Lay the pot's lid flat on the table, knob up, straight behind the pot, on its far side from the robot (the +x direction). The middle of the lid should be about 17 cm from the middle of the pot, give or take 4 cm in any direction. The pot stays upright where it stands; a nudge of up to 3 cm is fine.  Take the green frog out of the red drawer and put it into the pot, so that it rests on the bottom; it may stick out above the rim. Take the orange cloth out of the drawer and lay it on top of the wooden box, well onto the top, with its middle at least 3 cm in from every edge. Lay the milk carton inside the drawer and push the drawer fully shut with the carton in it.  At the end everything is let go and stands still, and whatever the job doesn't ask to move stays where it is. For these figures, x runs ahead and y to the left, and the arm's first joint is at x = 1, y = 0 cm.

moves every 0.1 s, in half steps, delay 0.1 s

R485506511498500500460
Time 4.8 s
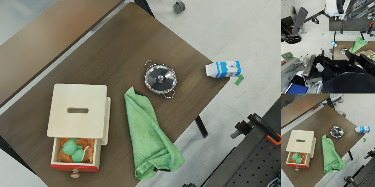C569 R586608324508597525430523433089e637528203

R472512524498498500460
R443546536494496502460
R418578546492496503465
R392612550488494503475
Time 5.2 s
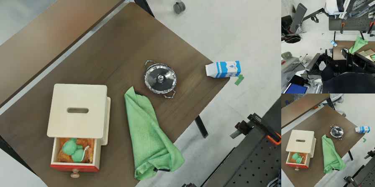C569 R583611326507597524431522431061e634526207

R376632555486496503485
R364646552484496503495
R358654550484496503500
R352658551484496503500
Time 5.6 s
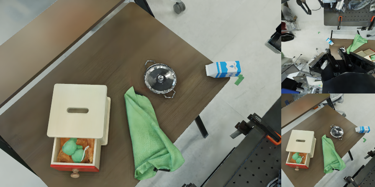C569 R567629331505598519434517427040e623524224

R350662553484496503500
R343658559484496503500
R337654564486496503500
R347642561486494503500
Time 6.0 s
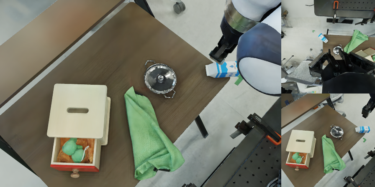C569 R546652336503599511436510424041e605528245

R360634554486494505500
R380614545486494505500
R395596538488494505500
R417590534490494505500
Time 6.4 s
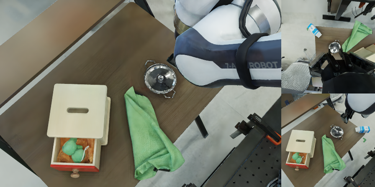C569 R527672342502600504438504421041e589540262

R436590529492496503500
R458566521494496504500
R475540516
R483516513
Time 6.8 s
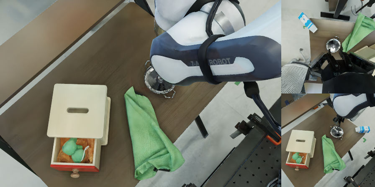C569 R519684345501600501440501420041e582550270

R487498509
R492494505
R496496502
hold
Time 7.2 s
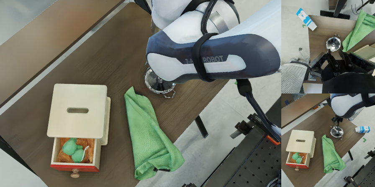C569 R517685346500600501440501420041e580552271

R502502496
R502502496
R502502496
R502502496
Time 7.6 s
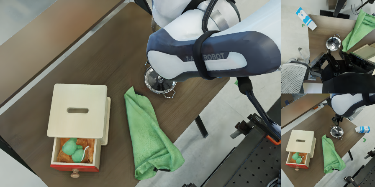C569 R517685346499600500440500420041e581552272

R502502496
R502502496
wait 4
R494518506
R483538515
R479574512
R473602512
R480614505
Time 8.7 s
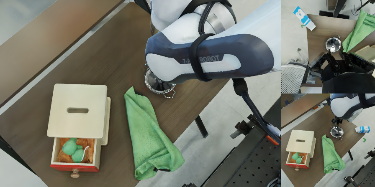C569 R517690346500600499441499420041e579555273

R488612499
R501584490
R509554483
R511526483
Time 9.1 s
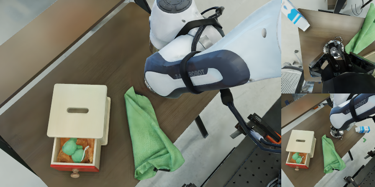C569 R517706343500600498441498419041e576563278

R513508481
R500500498
R489500513
R487500513502502498460
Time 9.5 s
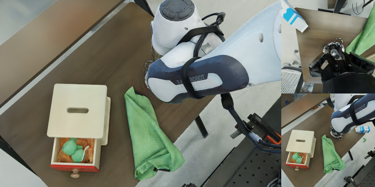C569 R518708342499600499441498419041e575564278

R489500513502502498460
R489502511502502498464
R491504509502502498473
R493504508502502498483
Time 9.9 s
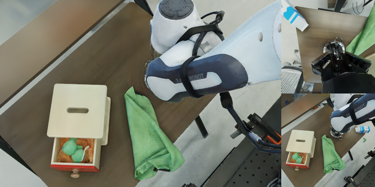C569 R517708343499600499441499419017e575564278

R494504506502502498484
R496504506502502498484
R496504504
R500504504
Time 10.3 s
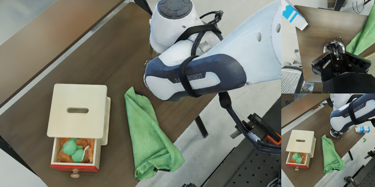C569 R516708344499600499440499420017e575565278

R504504502
R506504502
R506504502
R506504502
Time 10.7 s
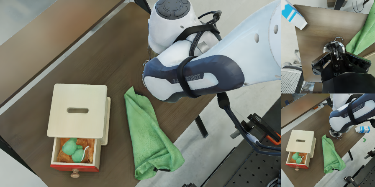C569 R516708344499600499440499420017e574565278

R506504502
R506504500
R504504500
R504504500
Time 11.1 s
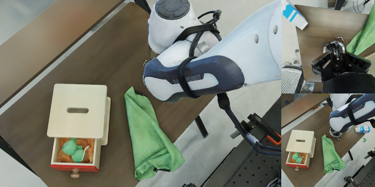C569 R516708344500600500440500420017e574565278

R504504498
R504504498
R504504498
R504504498
R504504498
R504504498
R504504498
R504504498
R509494493
R513482487
R491454511
R469426536502500502490
R443452564504500504490
R420488584508500507490
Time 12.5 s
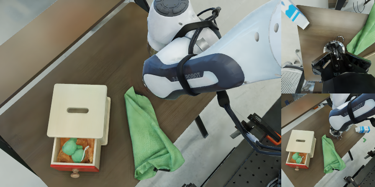C569 R515705346500600500440500420017e574566278

R389508612507500509490
R394520605506500506490
R383516616506500506490
R386506612505500508490
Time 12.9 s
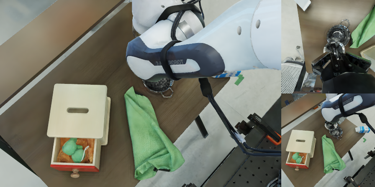C569 R504706359499600503440501420017e571576281

R403494589505500508490
R423490563505500508490
R445508542503500508490
R456524531502500506490
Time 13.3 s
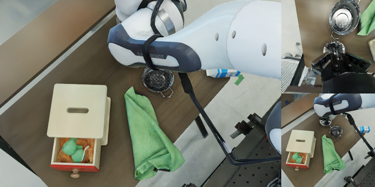C569 R494709369497600505440502420017e567593284

R466524524
R472520520502502506490
R477484516502502506490
R479454514502502506490
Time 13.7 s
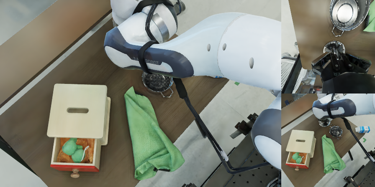C569 R492715371497600505441502420017e566603285

R483472509500502506524
R485492507500500504524
R488494505500500504523
R486494505500500504513
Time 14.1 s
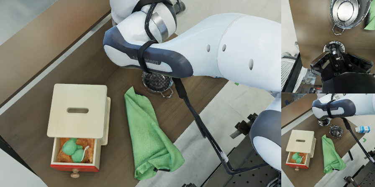C569 R491715372497600506440503420031e566605285

R486488505
R488486503
R488488503
R488488503
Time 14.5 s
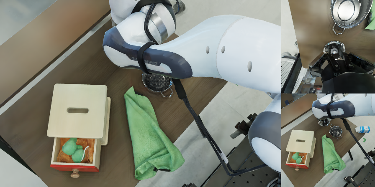C569 R491715373497600506441503420040e566606285

R488488501
R490488501
R492488499
R494490500
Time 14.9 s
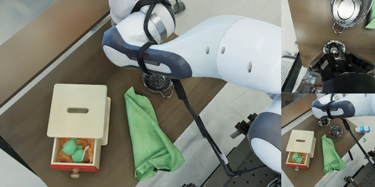C569 R490714373496600506441503420040e566607285

R498492498
R502496498
R504496498
R504498498
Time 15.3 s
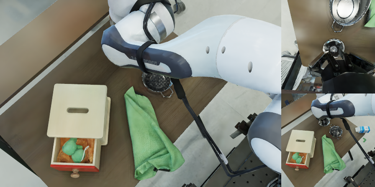C569 R489714373495600506440502420040e566607285

R502498498
R500496496
R500496496
R500496496
R500496498
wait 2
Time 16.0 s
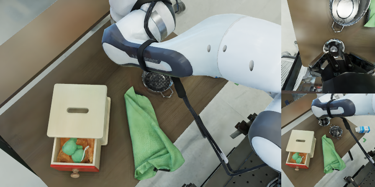C569 R489714373495600506440501420040e567606285

hold
hold
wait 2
R502488498
R500472498
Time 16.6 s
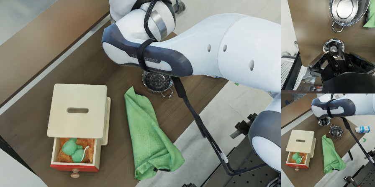C569 R489713373495600505440501420040e567606285

R495436486500500500515
R488406473500500500515
R498388440500500500512
R513380409
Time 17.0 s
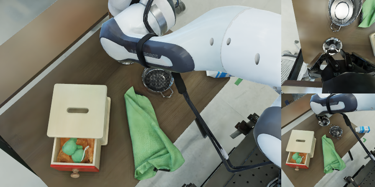C569 R488706372494600505441501419054e567598284

R497380377
R483384352
R465428325496510496500
R443462323500516496500
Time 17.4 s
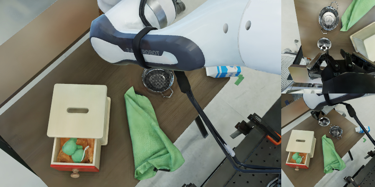C569 R484687357494600504442500419055e566577278

R420484338500520498500
R400494356502522498500
R398496366504522498500
R402496364504522498500
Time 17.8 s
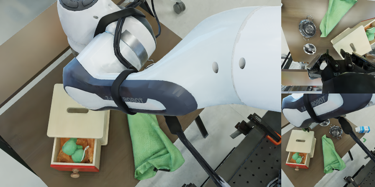C569 R471683329497600501436498423055e562567266

R403490352504522496500
R401482344502522496500
R417470342502522496500
R431460345502524496500
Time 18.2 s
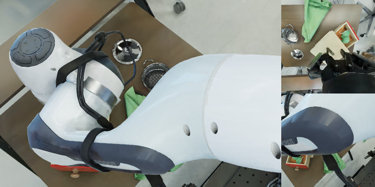C569 R457682303498600499430498429055e556566257

R406480383502522498500
R380506419502522498500
R411502451504518498500
R450496470504516500500
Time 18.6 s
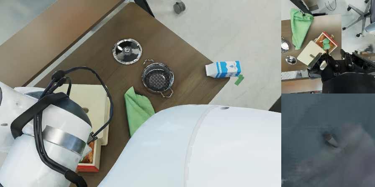C569 R446677281500600498424499435055e552566248

R477500490504512502500
R486496505504508502500
R489496513504508502500
R489496513504506502500
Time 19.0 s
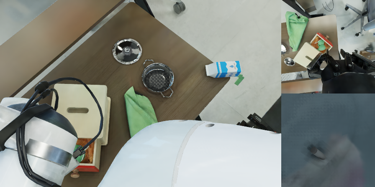C569 R443677277501600498422499437055e550569246

R489498513504506502500
R489498513504506502500
R489498513504504502500
R489498511
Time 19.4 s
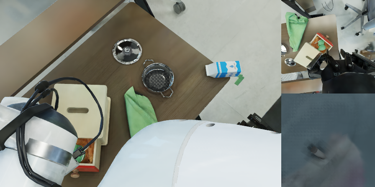C569 R443677277500600498421499438055e550569246

R489500507
R492502505
R492504503
R494506502
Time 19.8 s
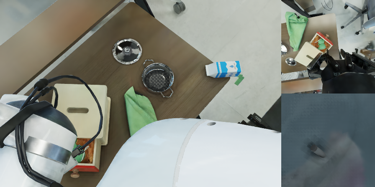C569 R442676278500600499421499439055e550569246

R494506502
R496508502
R496506502
R498506502
hold
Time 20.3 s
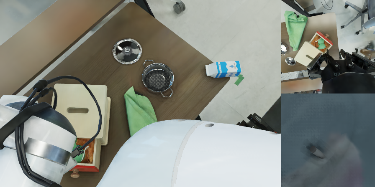C569 R442677278499600500421499439055e550569246

hold
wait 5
R508512495500492498500
R515526491500484498500
R513552487500470498500
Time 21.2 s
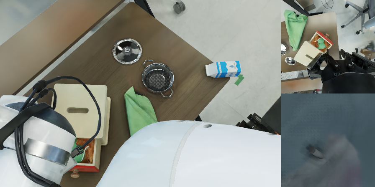C569 R441677279500600500421500438055e549570246

R509576483498460500500
R509582485498468500500
R509582485496478502500
R515568489496488502500
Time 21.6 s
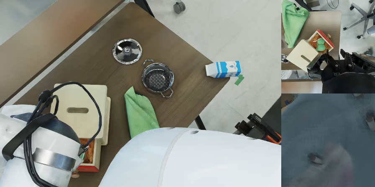C569 R442687277501600502430502428055e548573246

R521554491496492502500
R517538483496494502500
R512526473496494502500
R503516464496494502500
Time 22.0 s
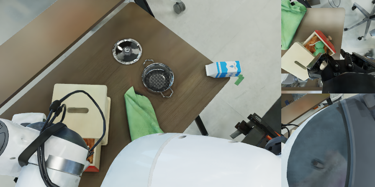C569 R444696276500600502432501427055e547577246

R495510456496496500500
R506494446
R518480441
R514484445
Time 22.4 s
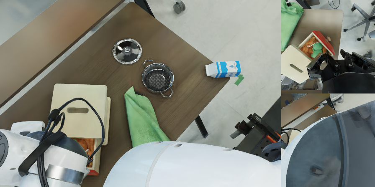C569 R443698272500600501433501425055e546577245

R510488451
R511492465
R512494479
R517482489
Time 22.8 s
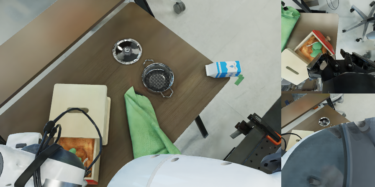C569 R442697266500600501434501425055e546576243

R523470494
R532444494
R542422495
R543424511496506500500
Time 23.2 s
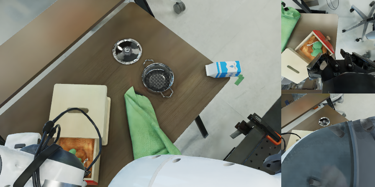C569 R442695266500600502434501425055e546575243

R544438523496512500500
R550462534496522498500
R555482538494528496500
R569490547494526496500
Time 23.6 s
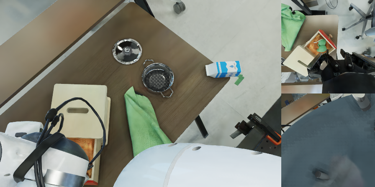C569 R444687271498600502429500430055e550568244

R576488554494520498500
R564484535494514500500
R547482513492508499500
R533482492492504501500
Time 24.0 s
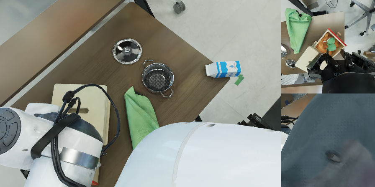C569 R451687281500600503423502437055e552566246

R522484480492502501500
R520488479492502501500
R518490479494502502500
R515490483
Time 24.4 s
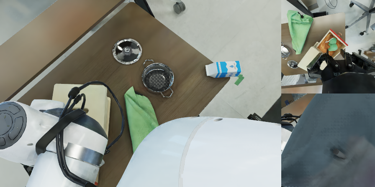C569 R453686281500600502422501438055e553564247

R513492487
R507496490
R502500496
hold
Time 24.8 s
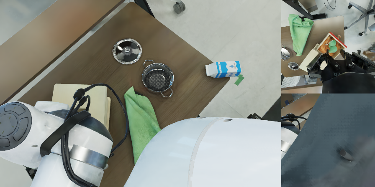C569 R455685279500600501421500439055e554562246

R498504504
R496504504
R496502504
R496502504
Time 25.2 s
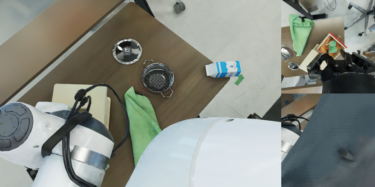C569 R455685278500600500421500438055e555562246

R496502504
R496502502
R496502502
R494502500
R494502502
R475524510
R456546523
R477552516
R503554508498498498500
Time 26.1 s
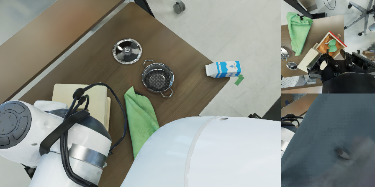C569 R453687280499600500421499438055e554564247

R516554501
R516548497
R510534497
R506522496
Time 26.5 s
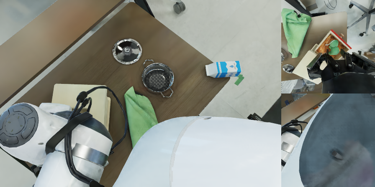C569 R454695280500600500422500438055e551568249

R504512496500500500460
R504504498502500500460
R504502498502500500460
R504502498500500500460
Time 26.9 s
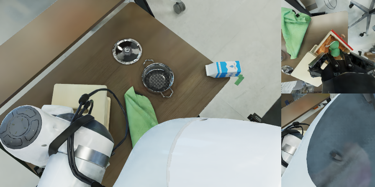C569 R454697280500600500422499438039e551569249

R506502498500500500464
R506502498500500498464
R504502498500500500464
R504500498
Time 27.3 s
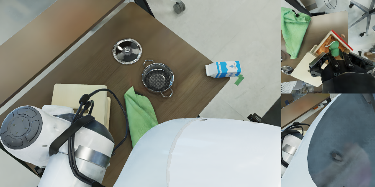C569 R454697280500600500422499438037e551569249

hold
hold
hold
hold
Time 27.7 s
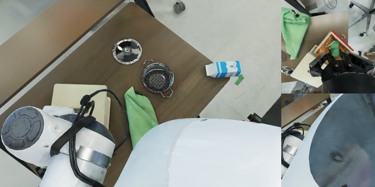C569 R455697280499600500422499437037e551569249

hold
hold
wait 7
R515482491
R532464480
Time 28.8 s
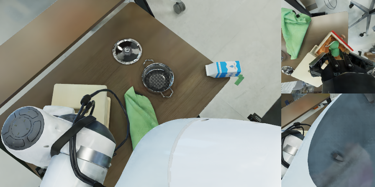C569 R455697280499600500422499437037e552568249

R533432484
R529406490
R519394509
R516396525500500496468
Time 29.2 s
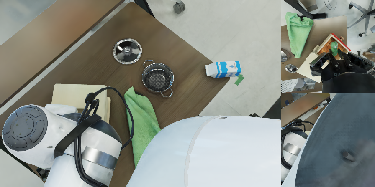C569 R457689279498600500422499437029e555562248

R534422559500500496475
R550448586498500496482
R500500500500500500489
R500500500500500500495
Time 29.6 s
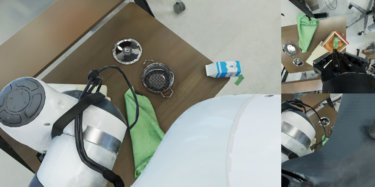C569 R460676286498600501422499438003e560555248

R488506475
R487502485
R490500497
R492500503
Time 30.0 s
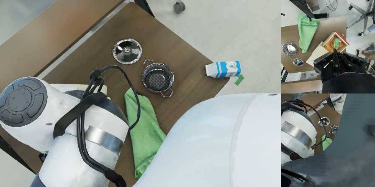C569 R460677284498600500423499436001e560555248

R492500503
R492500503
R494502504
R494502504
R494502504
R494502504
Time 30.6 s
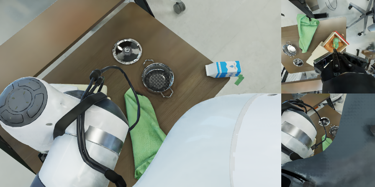C569 R460676284498600500422498437001e560555248

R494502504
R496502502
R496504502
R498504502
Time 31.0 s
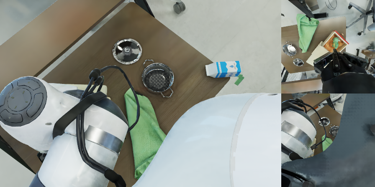C569 R460676284497600501422498438001e560555248

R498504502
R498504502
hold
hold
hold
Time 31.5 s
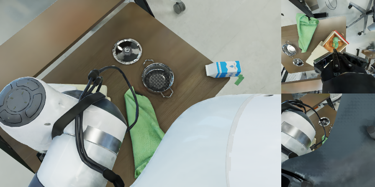C569 R459677285497600501422498438001e560555248

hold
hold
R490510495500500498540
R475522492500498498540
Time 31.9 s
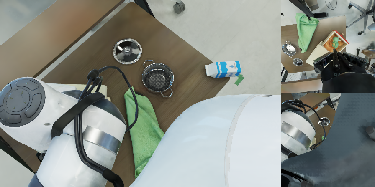C569 R459677285497600501422498438002e559556248

R473532484498498496540
R475540480498496494540
R485544481498498494532
R493544481500498496523
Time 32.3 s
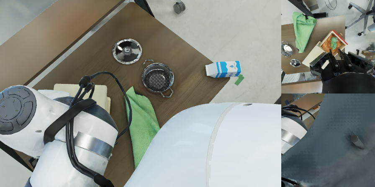C569 R456681282499600500423499437037e557559248

R497552488500498498514
R498560494
R496560500
R496558504
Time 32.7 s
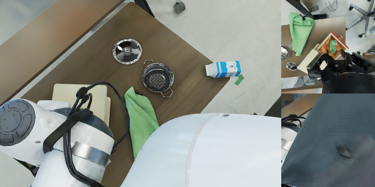C569 R456688279501600499423500436056e554563248

R506548502
R518538501
R510526505
R499516508
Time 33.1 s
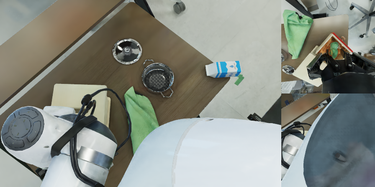C569 R457696279501600499423500436056e552567248

R495508508502500502460
R496504506502500502460
R496502506502500502460
R498502506502500502460
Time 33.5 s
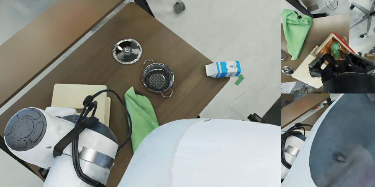C569 R457697279501600499423500436037e552568248

R498502506502500502468
R498502506502500502475
R498502504502500502475
R500502504502500500475
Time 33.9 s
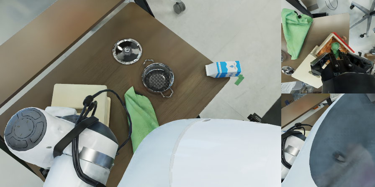C569 R456697280500600500423500436026e551568248

hold
hold
hold
hold
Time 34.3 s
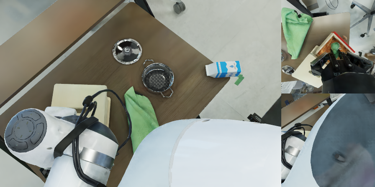C569 R456698280500600501423501436025e551568248

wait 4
R515482493
R529462488
R531436486
R533412484
R534396502
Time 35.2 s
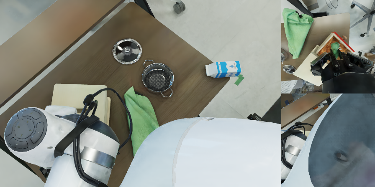C569 R457695280500600501423500436025e553566248

R539392521
R558416552
R574440580
R601470604496496496490
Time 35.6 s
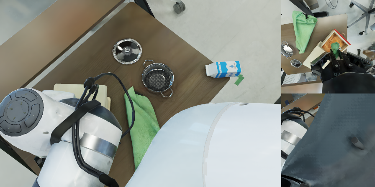C569 R458682286498600502422500437025e557559249

R616490619496496496490
R631498624496496496490
R635500624496494498490
R636508620496494500490
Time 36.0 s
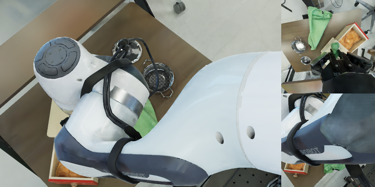C569 R473681306500600502422501438025e563556256

R634518616496494502490
R622536617
R610552618
R600562616
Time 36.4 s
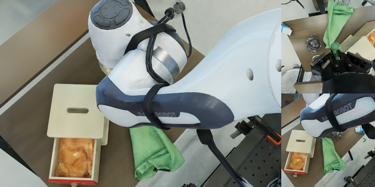C569 R492685328501600501422502437025e570556265

R592568617
R581566598
R570562581
R546572552
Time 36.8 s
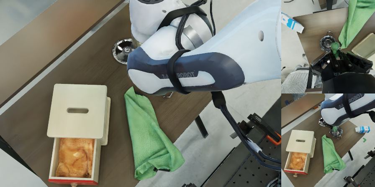C569 R509695346502600501423502437025e574561274

R528582532
R501580512
R484572503
R494550477
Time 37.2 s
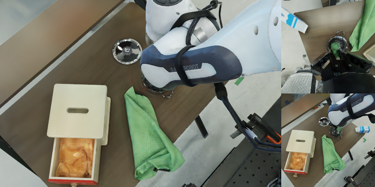C569 R516706351502600500423501437025e574567279

R509530455
R495496466
R477466480
R475476490498500502521
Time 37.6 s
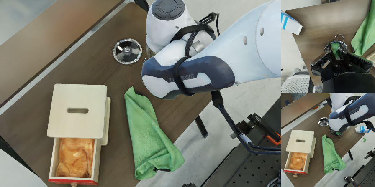C569 R515713348501600501423501436025e573571280

R480496493498502502521
R493506489496502500521
R499508488496502500512
R499506490
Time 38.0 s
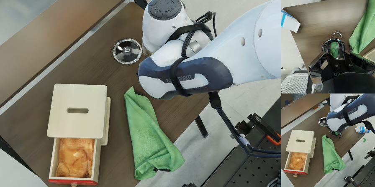C569 R513712348500600502424501435044e572571280

R496502494
R494498494
R494498494
R496498496
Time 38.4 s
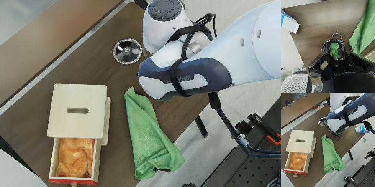C569 R513712348500600501423501436046e572571280

R498498496
hold
R504498500
R504498500
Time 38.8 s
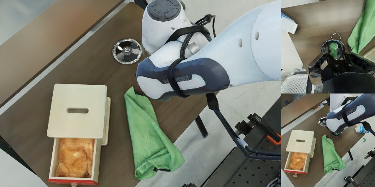C569 R512712347499600500423500437046e571571279

R504498500
hold
hold
hold
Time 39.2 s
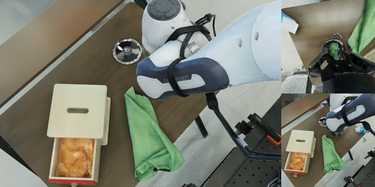C569 R512712347500600500423500436046e571570279

hold
R511476487
R522454474
R520420469
R517394465
R488376451
R461372437
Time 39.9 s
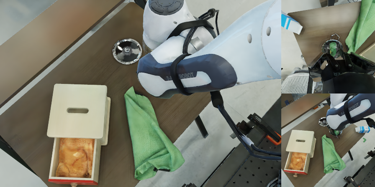C569 R513704346500600500424500436046e573565276

R425376408
R400382386
R378410365502520500479
R366436354506538502479
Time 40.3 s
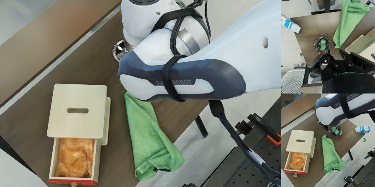C569 R500686335500600500424500435044e572556267

R361462345508550503482
R359478343510556501493
R360494351512560501500
R360504359512560501500
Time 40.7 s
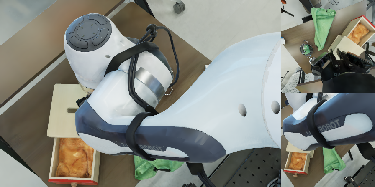C569 R477679310498600502412499453024e566553255

R388506386514558501500
R415506408514554501500
R446502438512544499500
R467496455510534499500
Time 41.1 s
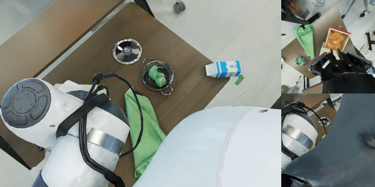C569 R459678287498600506402499478024e558556244

R485496485508522499500
R496498504508514499500
R503502516508508499500
R505504518506506498500
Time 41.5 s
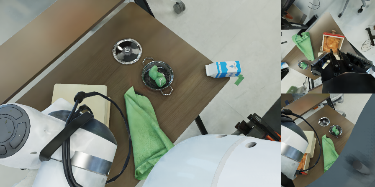C569 R456677281498600508401499488024e556556240

R503506514506504498500
R501506510506504498500
R501506508
R500504504
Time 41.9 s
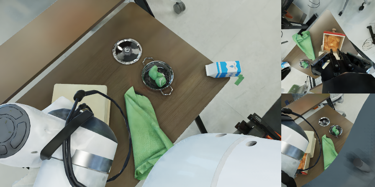C569 R457677283499600510401500490024e556556240

hold
hold
hold
hold
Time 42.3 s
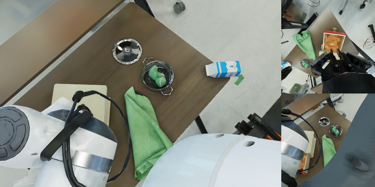C569 R457678284499599511400500491024e556557240

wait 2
R502512496498504500500
R505522492498510500500
R513550487498520500500
R520574479500528500500
R524584480500522502500
R525584482500514502500
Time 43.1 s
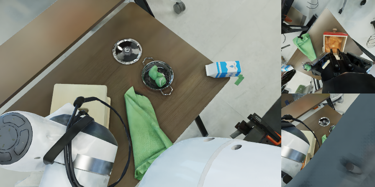C569 R458684282501599511400501500024e554559240

R532566494500506502500
R536546505
R532532506
R524526504
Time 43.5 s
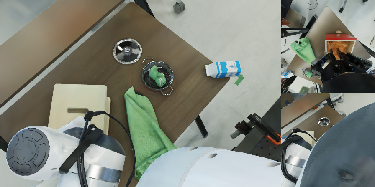C569 R462695281502599511400502503024e552563240

R514524501
R508524501
R504522500
R500522498
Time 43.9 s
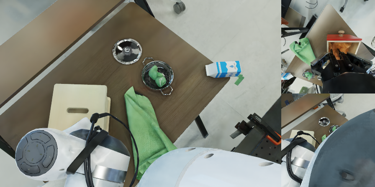C569 R463698281502599511400502503024e551564240

R502518496
R506516494
R504512496
R502510498
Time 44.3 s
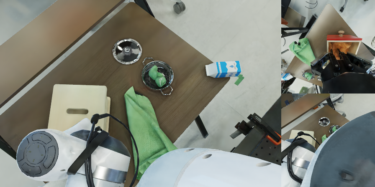C569 R463699281502599511400502503024e551564240

R502510498500502504476
R502510498500502504476
R502510498500502504480
R502510498498502502490
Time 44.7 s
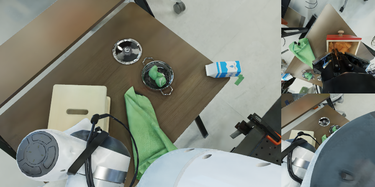C569 R463699281502599511400501503006e551564240

R504510498
R504508498
R504508498
R504506498
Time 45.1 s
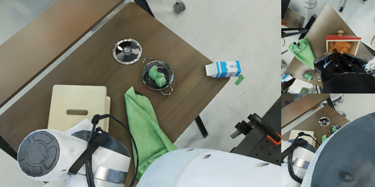C569 R462699280501599511400501504000e551564240

R506504500
R506502500
R506502500
R506502500
R506502500
R506502500
R506502500
R506502500
R506502500
R506502500
R506502500
R506502500
R506502500
R506502500
R506502500
R506502500
R508492497
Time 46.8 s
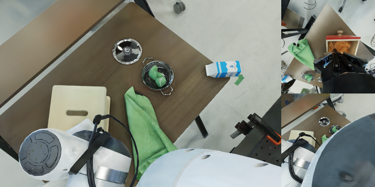C569 R462700280501599510400500505000e551565240

R511480493
R510470495
R508460499
R504460500
R500462502
R504470498500498498524
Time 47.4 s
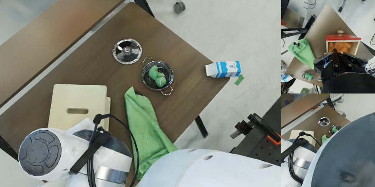C569 R462698281500599511400500505000e551564240

R512476495500498498524
R514478495500498498520
R514478495500498498511
R506478496
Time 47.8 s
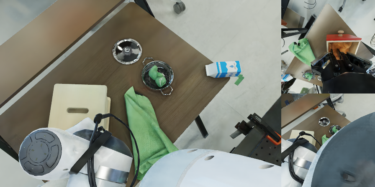C569 R463698281500599511400500505023e551563240

R500478496
R500478496
R500478496
R500478496
R500478496
R500478496
R500480498
R502482498
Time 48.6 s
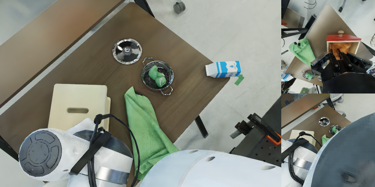C569 R463698281500599511400500504024e552563240

R504486500
R506490500
R504494500
hold
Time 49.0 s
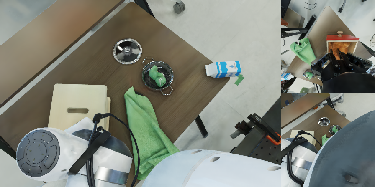C569 R463696280500599511400500504024e552562239

hold
hold
hold
hold
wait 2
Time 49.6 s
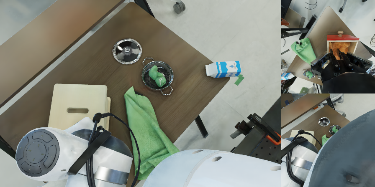C569 R463695280501599511400500504024e552561239

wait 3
R502502502
R506500502
R502508502
R496514500
R496514504
R497514508
R496516504
R494518502
R494522500
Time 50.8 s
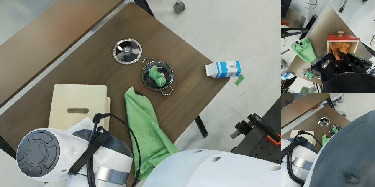C569 R464696280501599511400501504024e552562239

R494524500
R486528503
R475530506
R484524505
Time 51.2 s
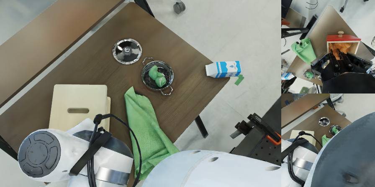C569 R464697280502599511400502504024e552562239

R492516503
R494512504
R492508503
R492508503
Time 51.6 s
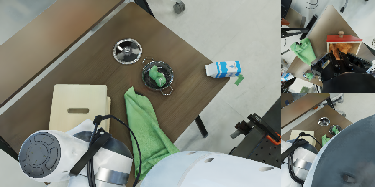C569 R464699280503599511400502503024e551563240

R492508503
R492508503
R492508503
R494508502
R496506502
R498502502
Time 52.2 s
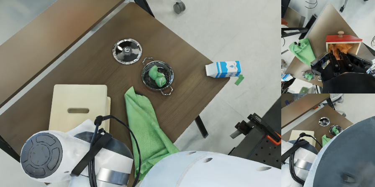C569 R464700280501599511400501503024e551564240

R498500500
hold
hold
hold
R498500498498502500476
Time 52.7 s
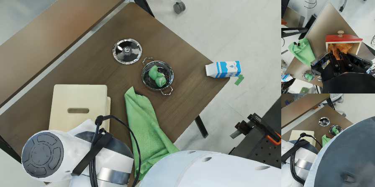C569 R464700281501599511400500504024e551564240

R498500498498500500476
R498500498498500500480
R498500498498500500490
hold
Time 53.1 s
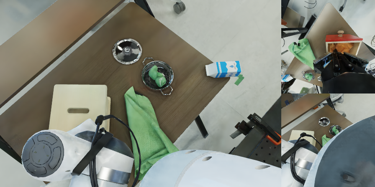C569 R464700281501599511400500504003e551564240

hold
hold
hold
hold
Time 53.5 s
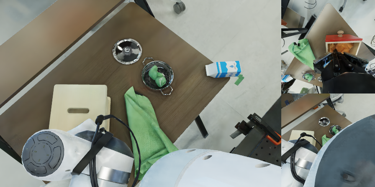C569 R463700281501599511400500504003e551564240

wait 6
R519486487
R536472477500496500497
R538464473
R538456471
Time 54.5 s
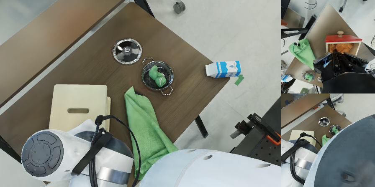C569 R464700280501599510400501504003e551563240

R528450478
R519446485
R513438491
R513430493
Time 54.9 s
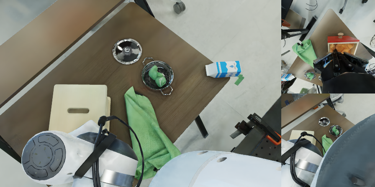C569 R465695278500600510400500504003e554559239

R517414493
R519400493
R516390499
R512386505
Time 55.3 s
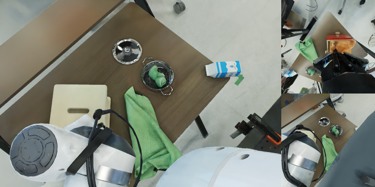C569 R464685278500600509400500504003e557555239

R507398521
R501410536
R490448583
R483480627
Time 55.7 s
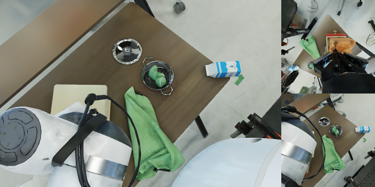C569 R463671281500600509400500503003e561550239

R492498660
R501510677
R511516645
R518514608
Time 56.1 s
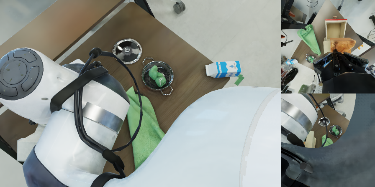C569 R463669302500600510400500503003e560554246

R522518560
R526520530
R512504499
R499486480
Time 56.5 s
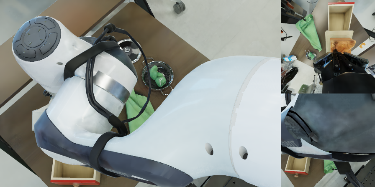C569 R467672313501600509400501503003e560557251

R497500480504498502521
R499518482504498502521
R503518490504500502518
R504516496504500502509
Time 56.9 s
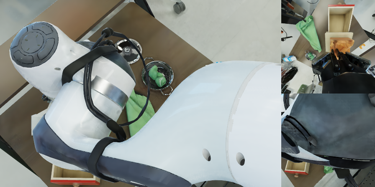C569 R466673311501600509400501502020e559557251

R504510498
R502504500
hold
hold
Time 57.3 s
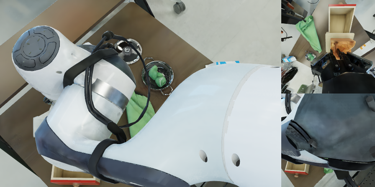C569 R466675311501600509400501502024e559558251

hold
R506500498
R506496498
R506494498
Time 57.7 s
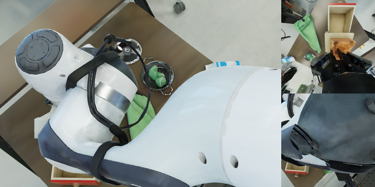C569 R466675311500599510400500501024e559558250

R506492498
R504494498
R504496498
hold
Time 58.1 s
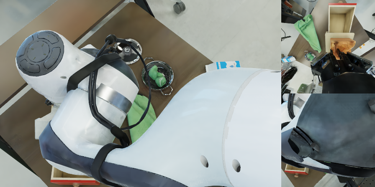C569 R467675310500599511400500502024e559557250

hold
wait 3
R509486493
R519472485
R527456492500504498540
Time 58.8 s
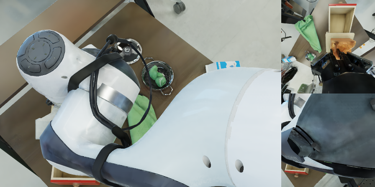C569 R467674310500599511400500502024e560556249

R532444502502508498540
R555450520507524492538
R578464530509536489529
R613486548513552483520
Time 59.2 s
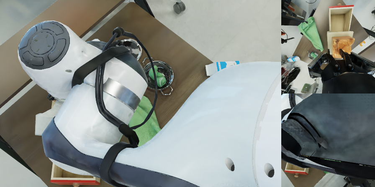C569 R471668311501599512400500509051e563552248

R636502560515560481510
R651522575518566479500
R656534584518568479500
R660544584518570479500
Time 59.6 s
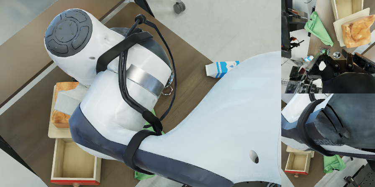C569 R490669321513598516408505540066e566548247

R662548582518570479500
R663562580518568479500
R663572580520568477500
R662578582520566477500
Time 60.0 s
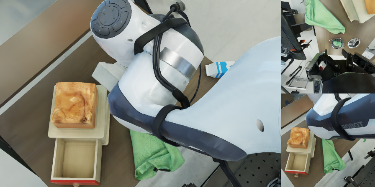C569 R515676333527595516430508571066e566549249

R662580584520566477500
R660572582520566479500
R657562576518566479500
R628548566515562483500
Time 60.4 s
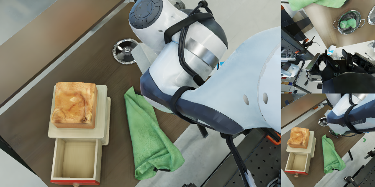C569 R542686343542590512460506592066e563554254

R602538558513560485500
R569526545511546487500
R547520540509532491500
R520516528505518492500
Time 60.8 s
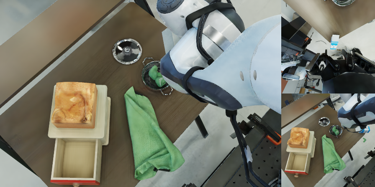C569 R561690350551586505488501599066e562560259

R503514518500508496500
R491510513
R485508513
R487508513
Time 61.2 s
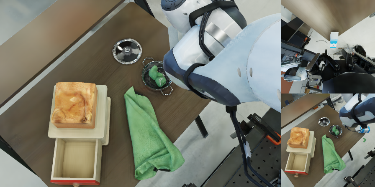C569 R564691352552585504494499600066e561562260

R487508511
R487508511
R489508509
R492506505
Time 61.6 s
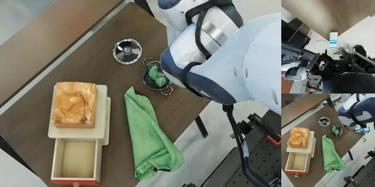C569 R563692353553585503494500600066e561563261

R496504502
hold
hold
R500496498
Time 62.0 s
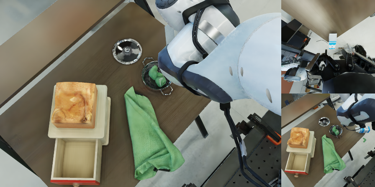C569 R562693353553585503494500600066e560564262

R500496496
R500496496
R500496496
R500496496
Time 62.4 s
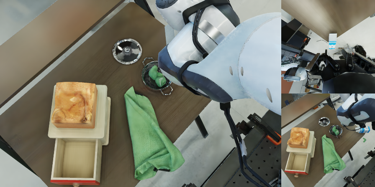C569 R562693354553585503494500600066e560564262

R500496496
R500496496
R498514504
R497532512
R503558512
R509578517
R520582505
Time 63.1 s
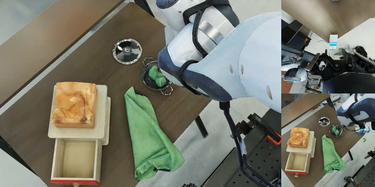C569 R562695353552585501495502600066e561565263

R527580494
R518576499506498498500
R508572507506498498500
R501554512506498498500
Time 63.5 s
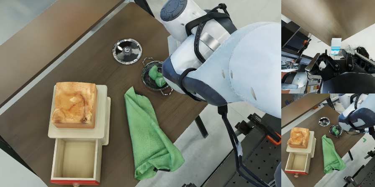C569 R565705351553585501494503600066e559570265

R501538516506500498500
R499524518506500500500
R497516520506500500500
R497514518506500500500
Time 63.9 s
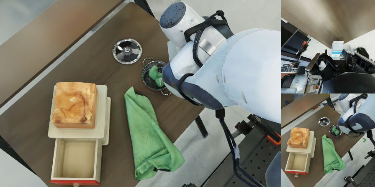C569 R565709351553585501494503600066e558573266

R499514516506500500500
R499516514
R501514508
R502510506
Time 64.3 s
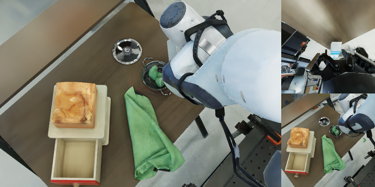C569 R565710352553585502493501600066e558574266

R500504502
hold
R498494500
R500494500
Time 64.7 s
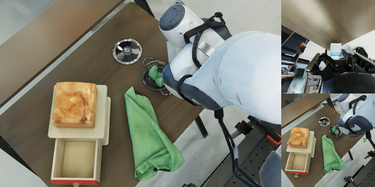C569 R565711353553585503494500600066e557576267

R500494498
R502496496
R502496496
R502496496
R502496496
R502496496
R502496496500500500460
R502496496500500500460
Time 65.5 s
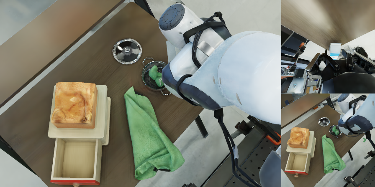C569 R565711353553585503493500600064e557576267

R502496496500500500460
R502496496500500500460
R502496496500500500460
R502496496500500500464
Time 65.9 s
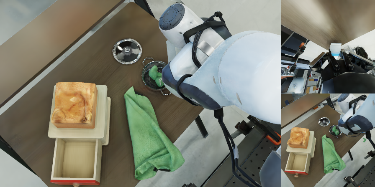C569 R565711353553585503494500600037e557575267

R502498498500500500464
R500498498500500500464
hold
hold
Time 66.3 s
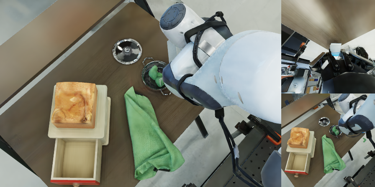C569 R565711353553585503494500600037e558574266

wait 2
R505480486
R512460473
R505432464500496500490
R497410462498492502490
R467400451493478508490
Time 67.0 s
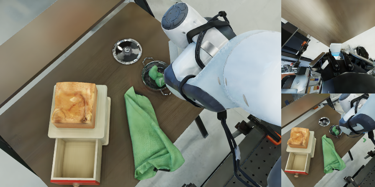C569 R565706350553585503494500600037e558570264

R444396442487464511490
R415398424483452513490
R396402410481446515490
R381414395481442517490
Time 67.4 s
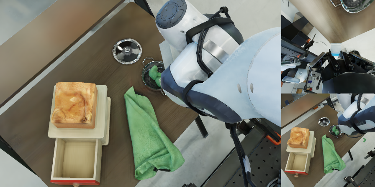C569 R556693342547588506479504598037e562557256

R374424386479442516490
R373440378481442517490
R373454376481442517490
R373460376481442517490
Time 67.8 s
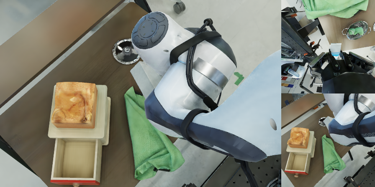C569 R535683324536593509452510587037e568546247

R371460376483444517490
R374458380485444517490
R376458381485444517490
R371458378483444519490
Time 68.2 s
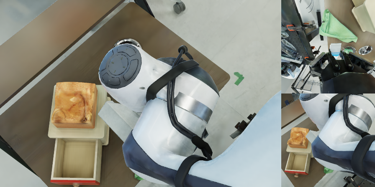C569 R515677304526596509429513569037e572541241

R361458377483446519490
R346472388481446519490
R331486399481444519490
R331504429481442519490
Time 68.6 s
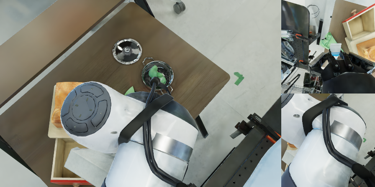C569 R495671283514599506412510546037e574539237

R333520456481442519490
R323536485481446517490
R311546504481450515490
R356548526485462511490
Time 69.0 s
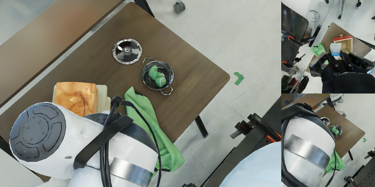C569 R472669272503600499402503518037e568544237

R409550535488472505490
R453542533490484501490
R478528524492490499490
R485516515494496498490
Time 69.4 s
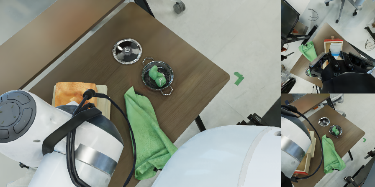C569 R460674275499600496400499504037e560552241

R487512507494498498490
R488512503494498498490
R490514503
R491514507
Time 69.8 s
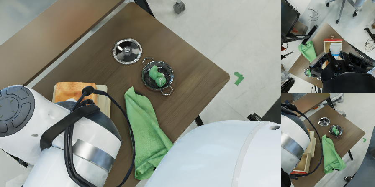C569 R459674275499600494400499502037e559554242

R493512508
R496508506
R496502502
hold
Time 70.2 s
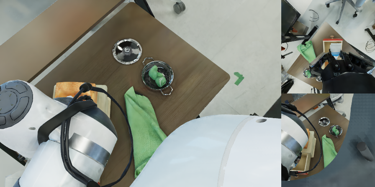C569 R458676276500600493400500502037e558556244

R500496496
R502496498
R504498498
R504498500
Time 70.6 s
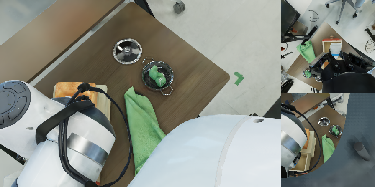C569 R457676276500600493400500502037e557557244

R504498500
R504498500
R504498500
R504498500
R491516509
R477534518496500500490
R479554516494500500490
R481570515490500499490
R493578508490500501490
R502576502490500501490
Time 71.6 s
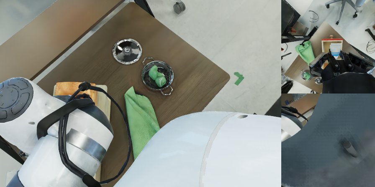C569 R457681278501599490400501503037e555560246

R502568504494500504490
R499560510
R493552514502500504490
R491548515504498504490
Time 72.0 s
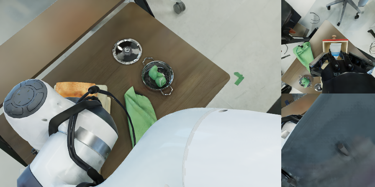C569 R459690278502599486400502503037e553564248

R501540512510498505490
R511534509516498505490
R511532509530498504490
R509530509542498501490
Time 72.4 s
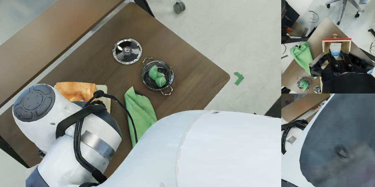C569 R460696279500599488400501503037e552566248

R499528508552500500490
R490526503556500500490
R494514500552500500490
R502504496546500501490
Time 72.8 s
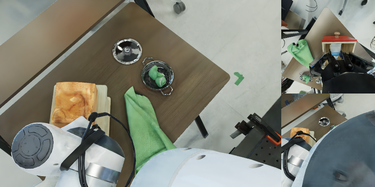C569 R460699279502600509400501503037e550566239

R495506508532498502490
R489512519520498503490
R486514521512498503514
R486514523510500503509
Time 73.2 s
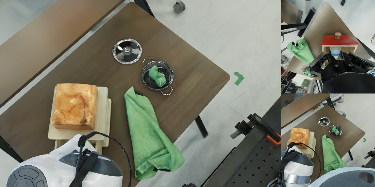C569 R460700278502597522400502503037e548567231

R485510519508498505509
R483506513508498505500
R483506511508498505500
R485506511508498505500
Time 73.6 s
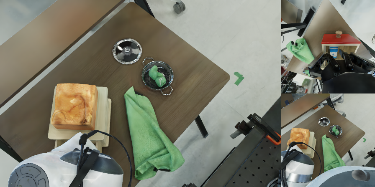C569 R460701280502597523400502503046e547568231

R487506509506498502500
R492506505
R494504504
hold
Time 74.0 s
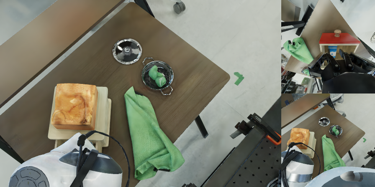C569 R459702281501597526400500502046e547569231

hold
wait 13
R512486495
R521474489496502500500
R521442489492502499500
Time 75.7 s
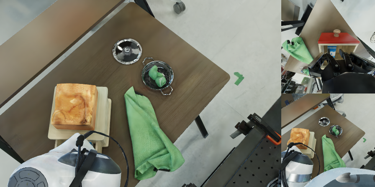C569 R458702281501596526400500502046e547569231

R521412488488502501500
R514402469490502499500
R510406449492502499500
R499434410496500498500
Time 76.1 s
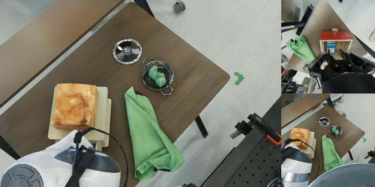C569 R458693280500597525400499504046e549564230

R489462379500500498500
R483504378
R482536394502500496500
R484568441
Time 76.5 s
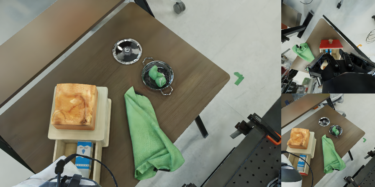C569 R454688264500597525400499503046e551561224

R481592481
R496582526506500498500
R508562553510500501500
R514536583512500501500
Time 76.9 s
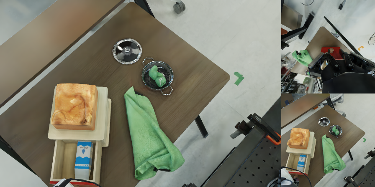C569 R455699259502596527400501504046e548567221

R516514603514500503500
R514500615516500503500
R513496623516498503500
R511496617514498501500
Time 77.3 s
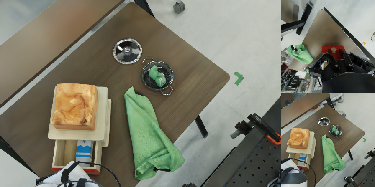C569 R457702273502594535400501504046e546570222

R510496609512498501500
R504498585506498500500
R495500564
R496496550
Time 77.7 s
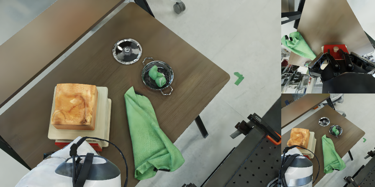C569 R460701288503591541400501506046e545571225

R501492544500494502500
R494496524500494502500
R485502507500494500500
R486504499498494500500
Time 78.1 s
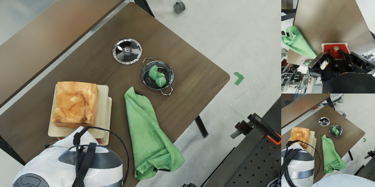C569 R460700293503591541400500506046e545572227

R486504499498494500500
R490504499498494500500
R492504499
R492504499
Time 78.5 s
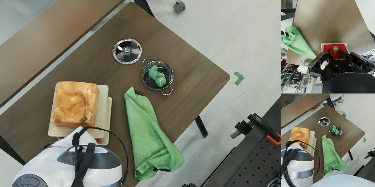C569 R460700293502591542400500506046e545572227

R492504499
R494504500
R496504500
R498502502
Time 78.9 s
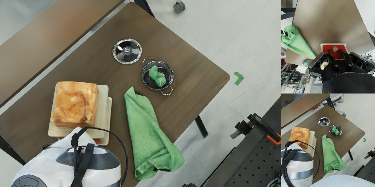C569 R459700292502591541400500503046e545572228

hold
hold
hold
hold
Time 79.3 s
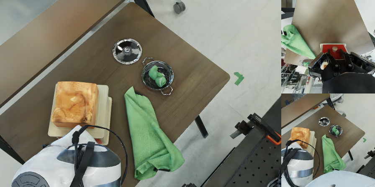C569 R458701293501591541400500503046e545572228

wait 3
R518484479
R535470458
R537456431498502500540
R537442410496504500540
R516434417492506499540
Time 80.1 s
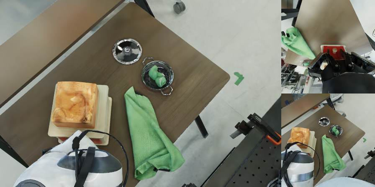C569 R459699288500592540400500501054e546570227

R501434432490506499530
R500426450488508497521
R501422460488510497512
R508440471490508497500
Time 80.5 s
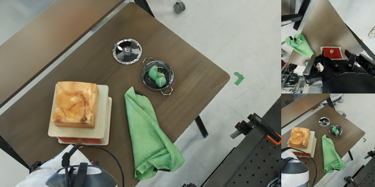C569 R456691279499593538400499501088e549564224

R512462479492508497500
R517482483492506495500
R521496488494506496500
R521500488494504496500
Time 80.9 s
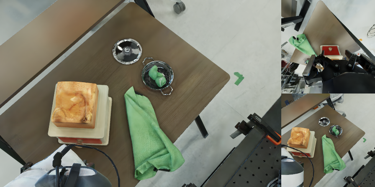C569 R455684277499593537400498502089e551561224

R519500487494504496500
R517498489494504496500
R513496491
R508494495
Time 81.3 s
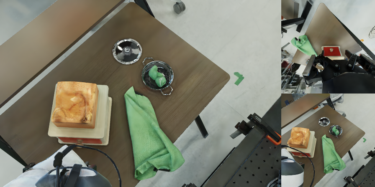C569 R457685276501594535400500504089e551560224

R506494496
R504496498
hold
hold
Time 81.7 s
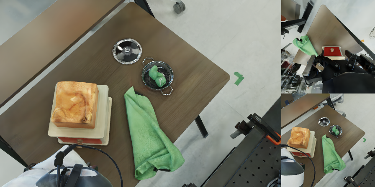C569 R458684276502594534400501505089e552560224

hold
hold
hold
hold
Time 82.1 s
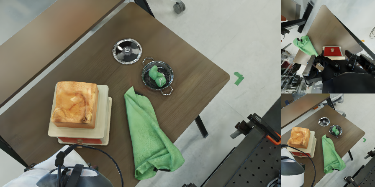C569 R458684276502594534400501505089e552559224

hold
hold
hold
hold
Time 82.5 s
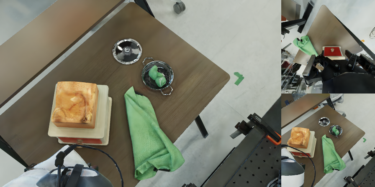C569 R458684276502594534400501505089e552559224

hold
hold
hold
hold
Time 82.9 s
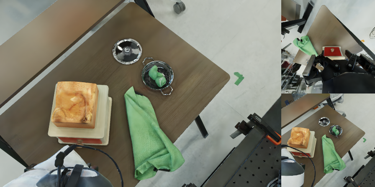C569 R458684275502594534400501505089e552559224

done
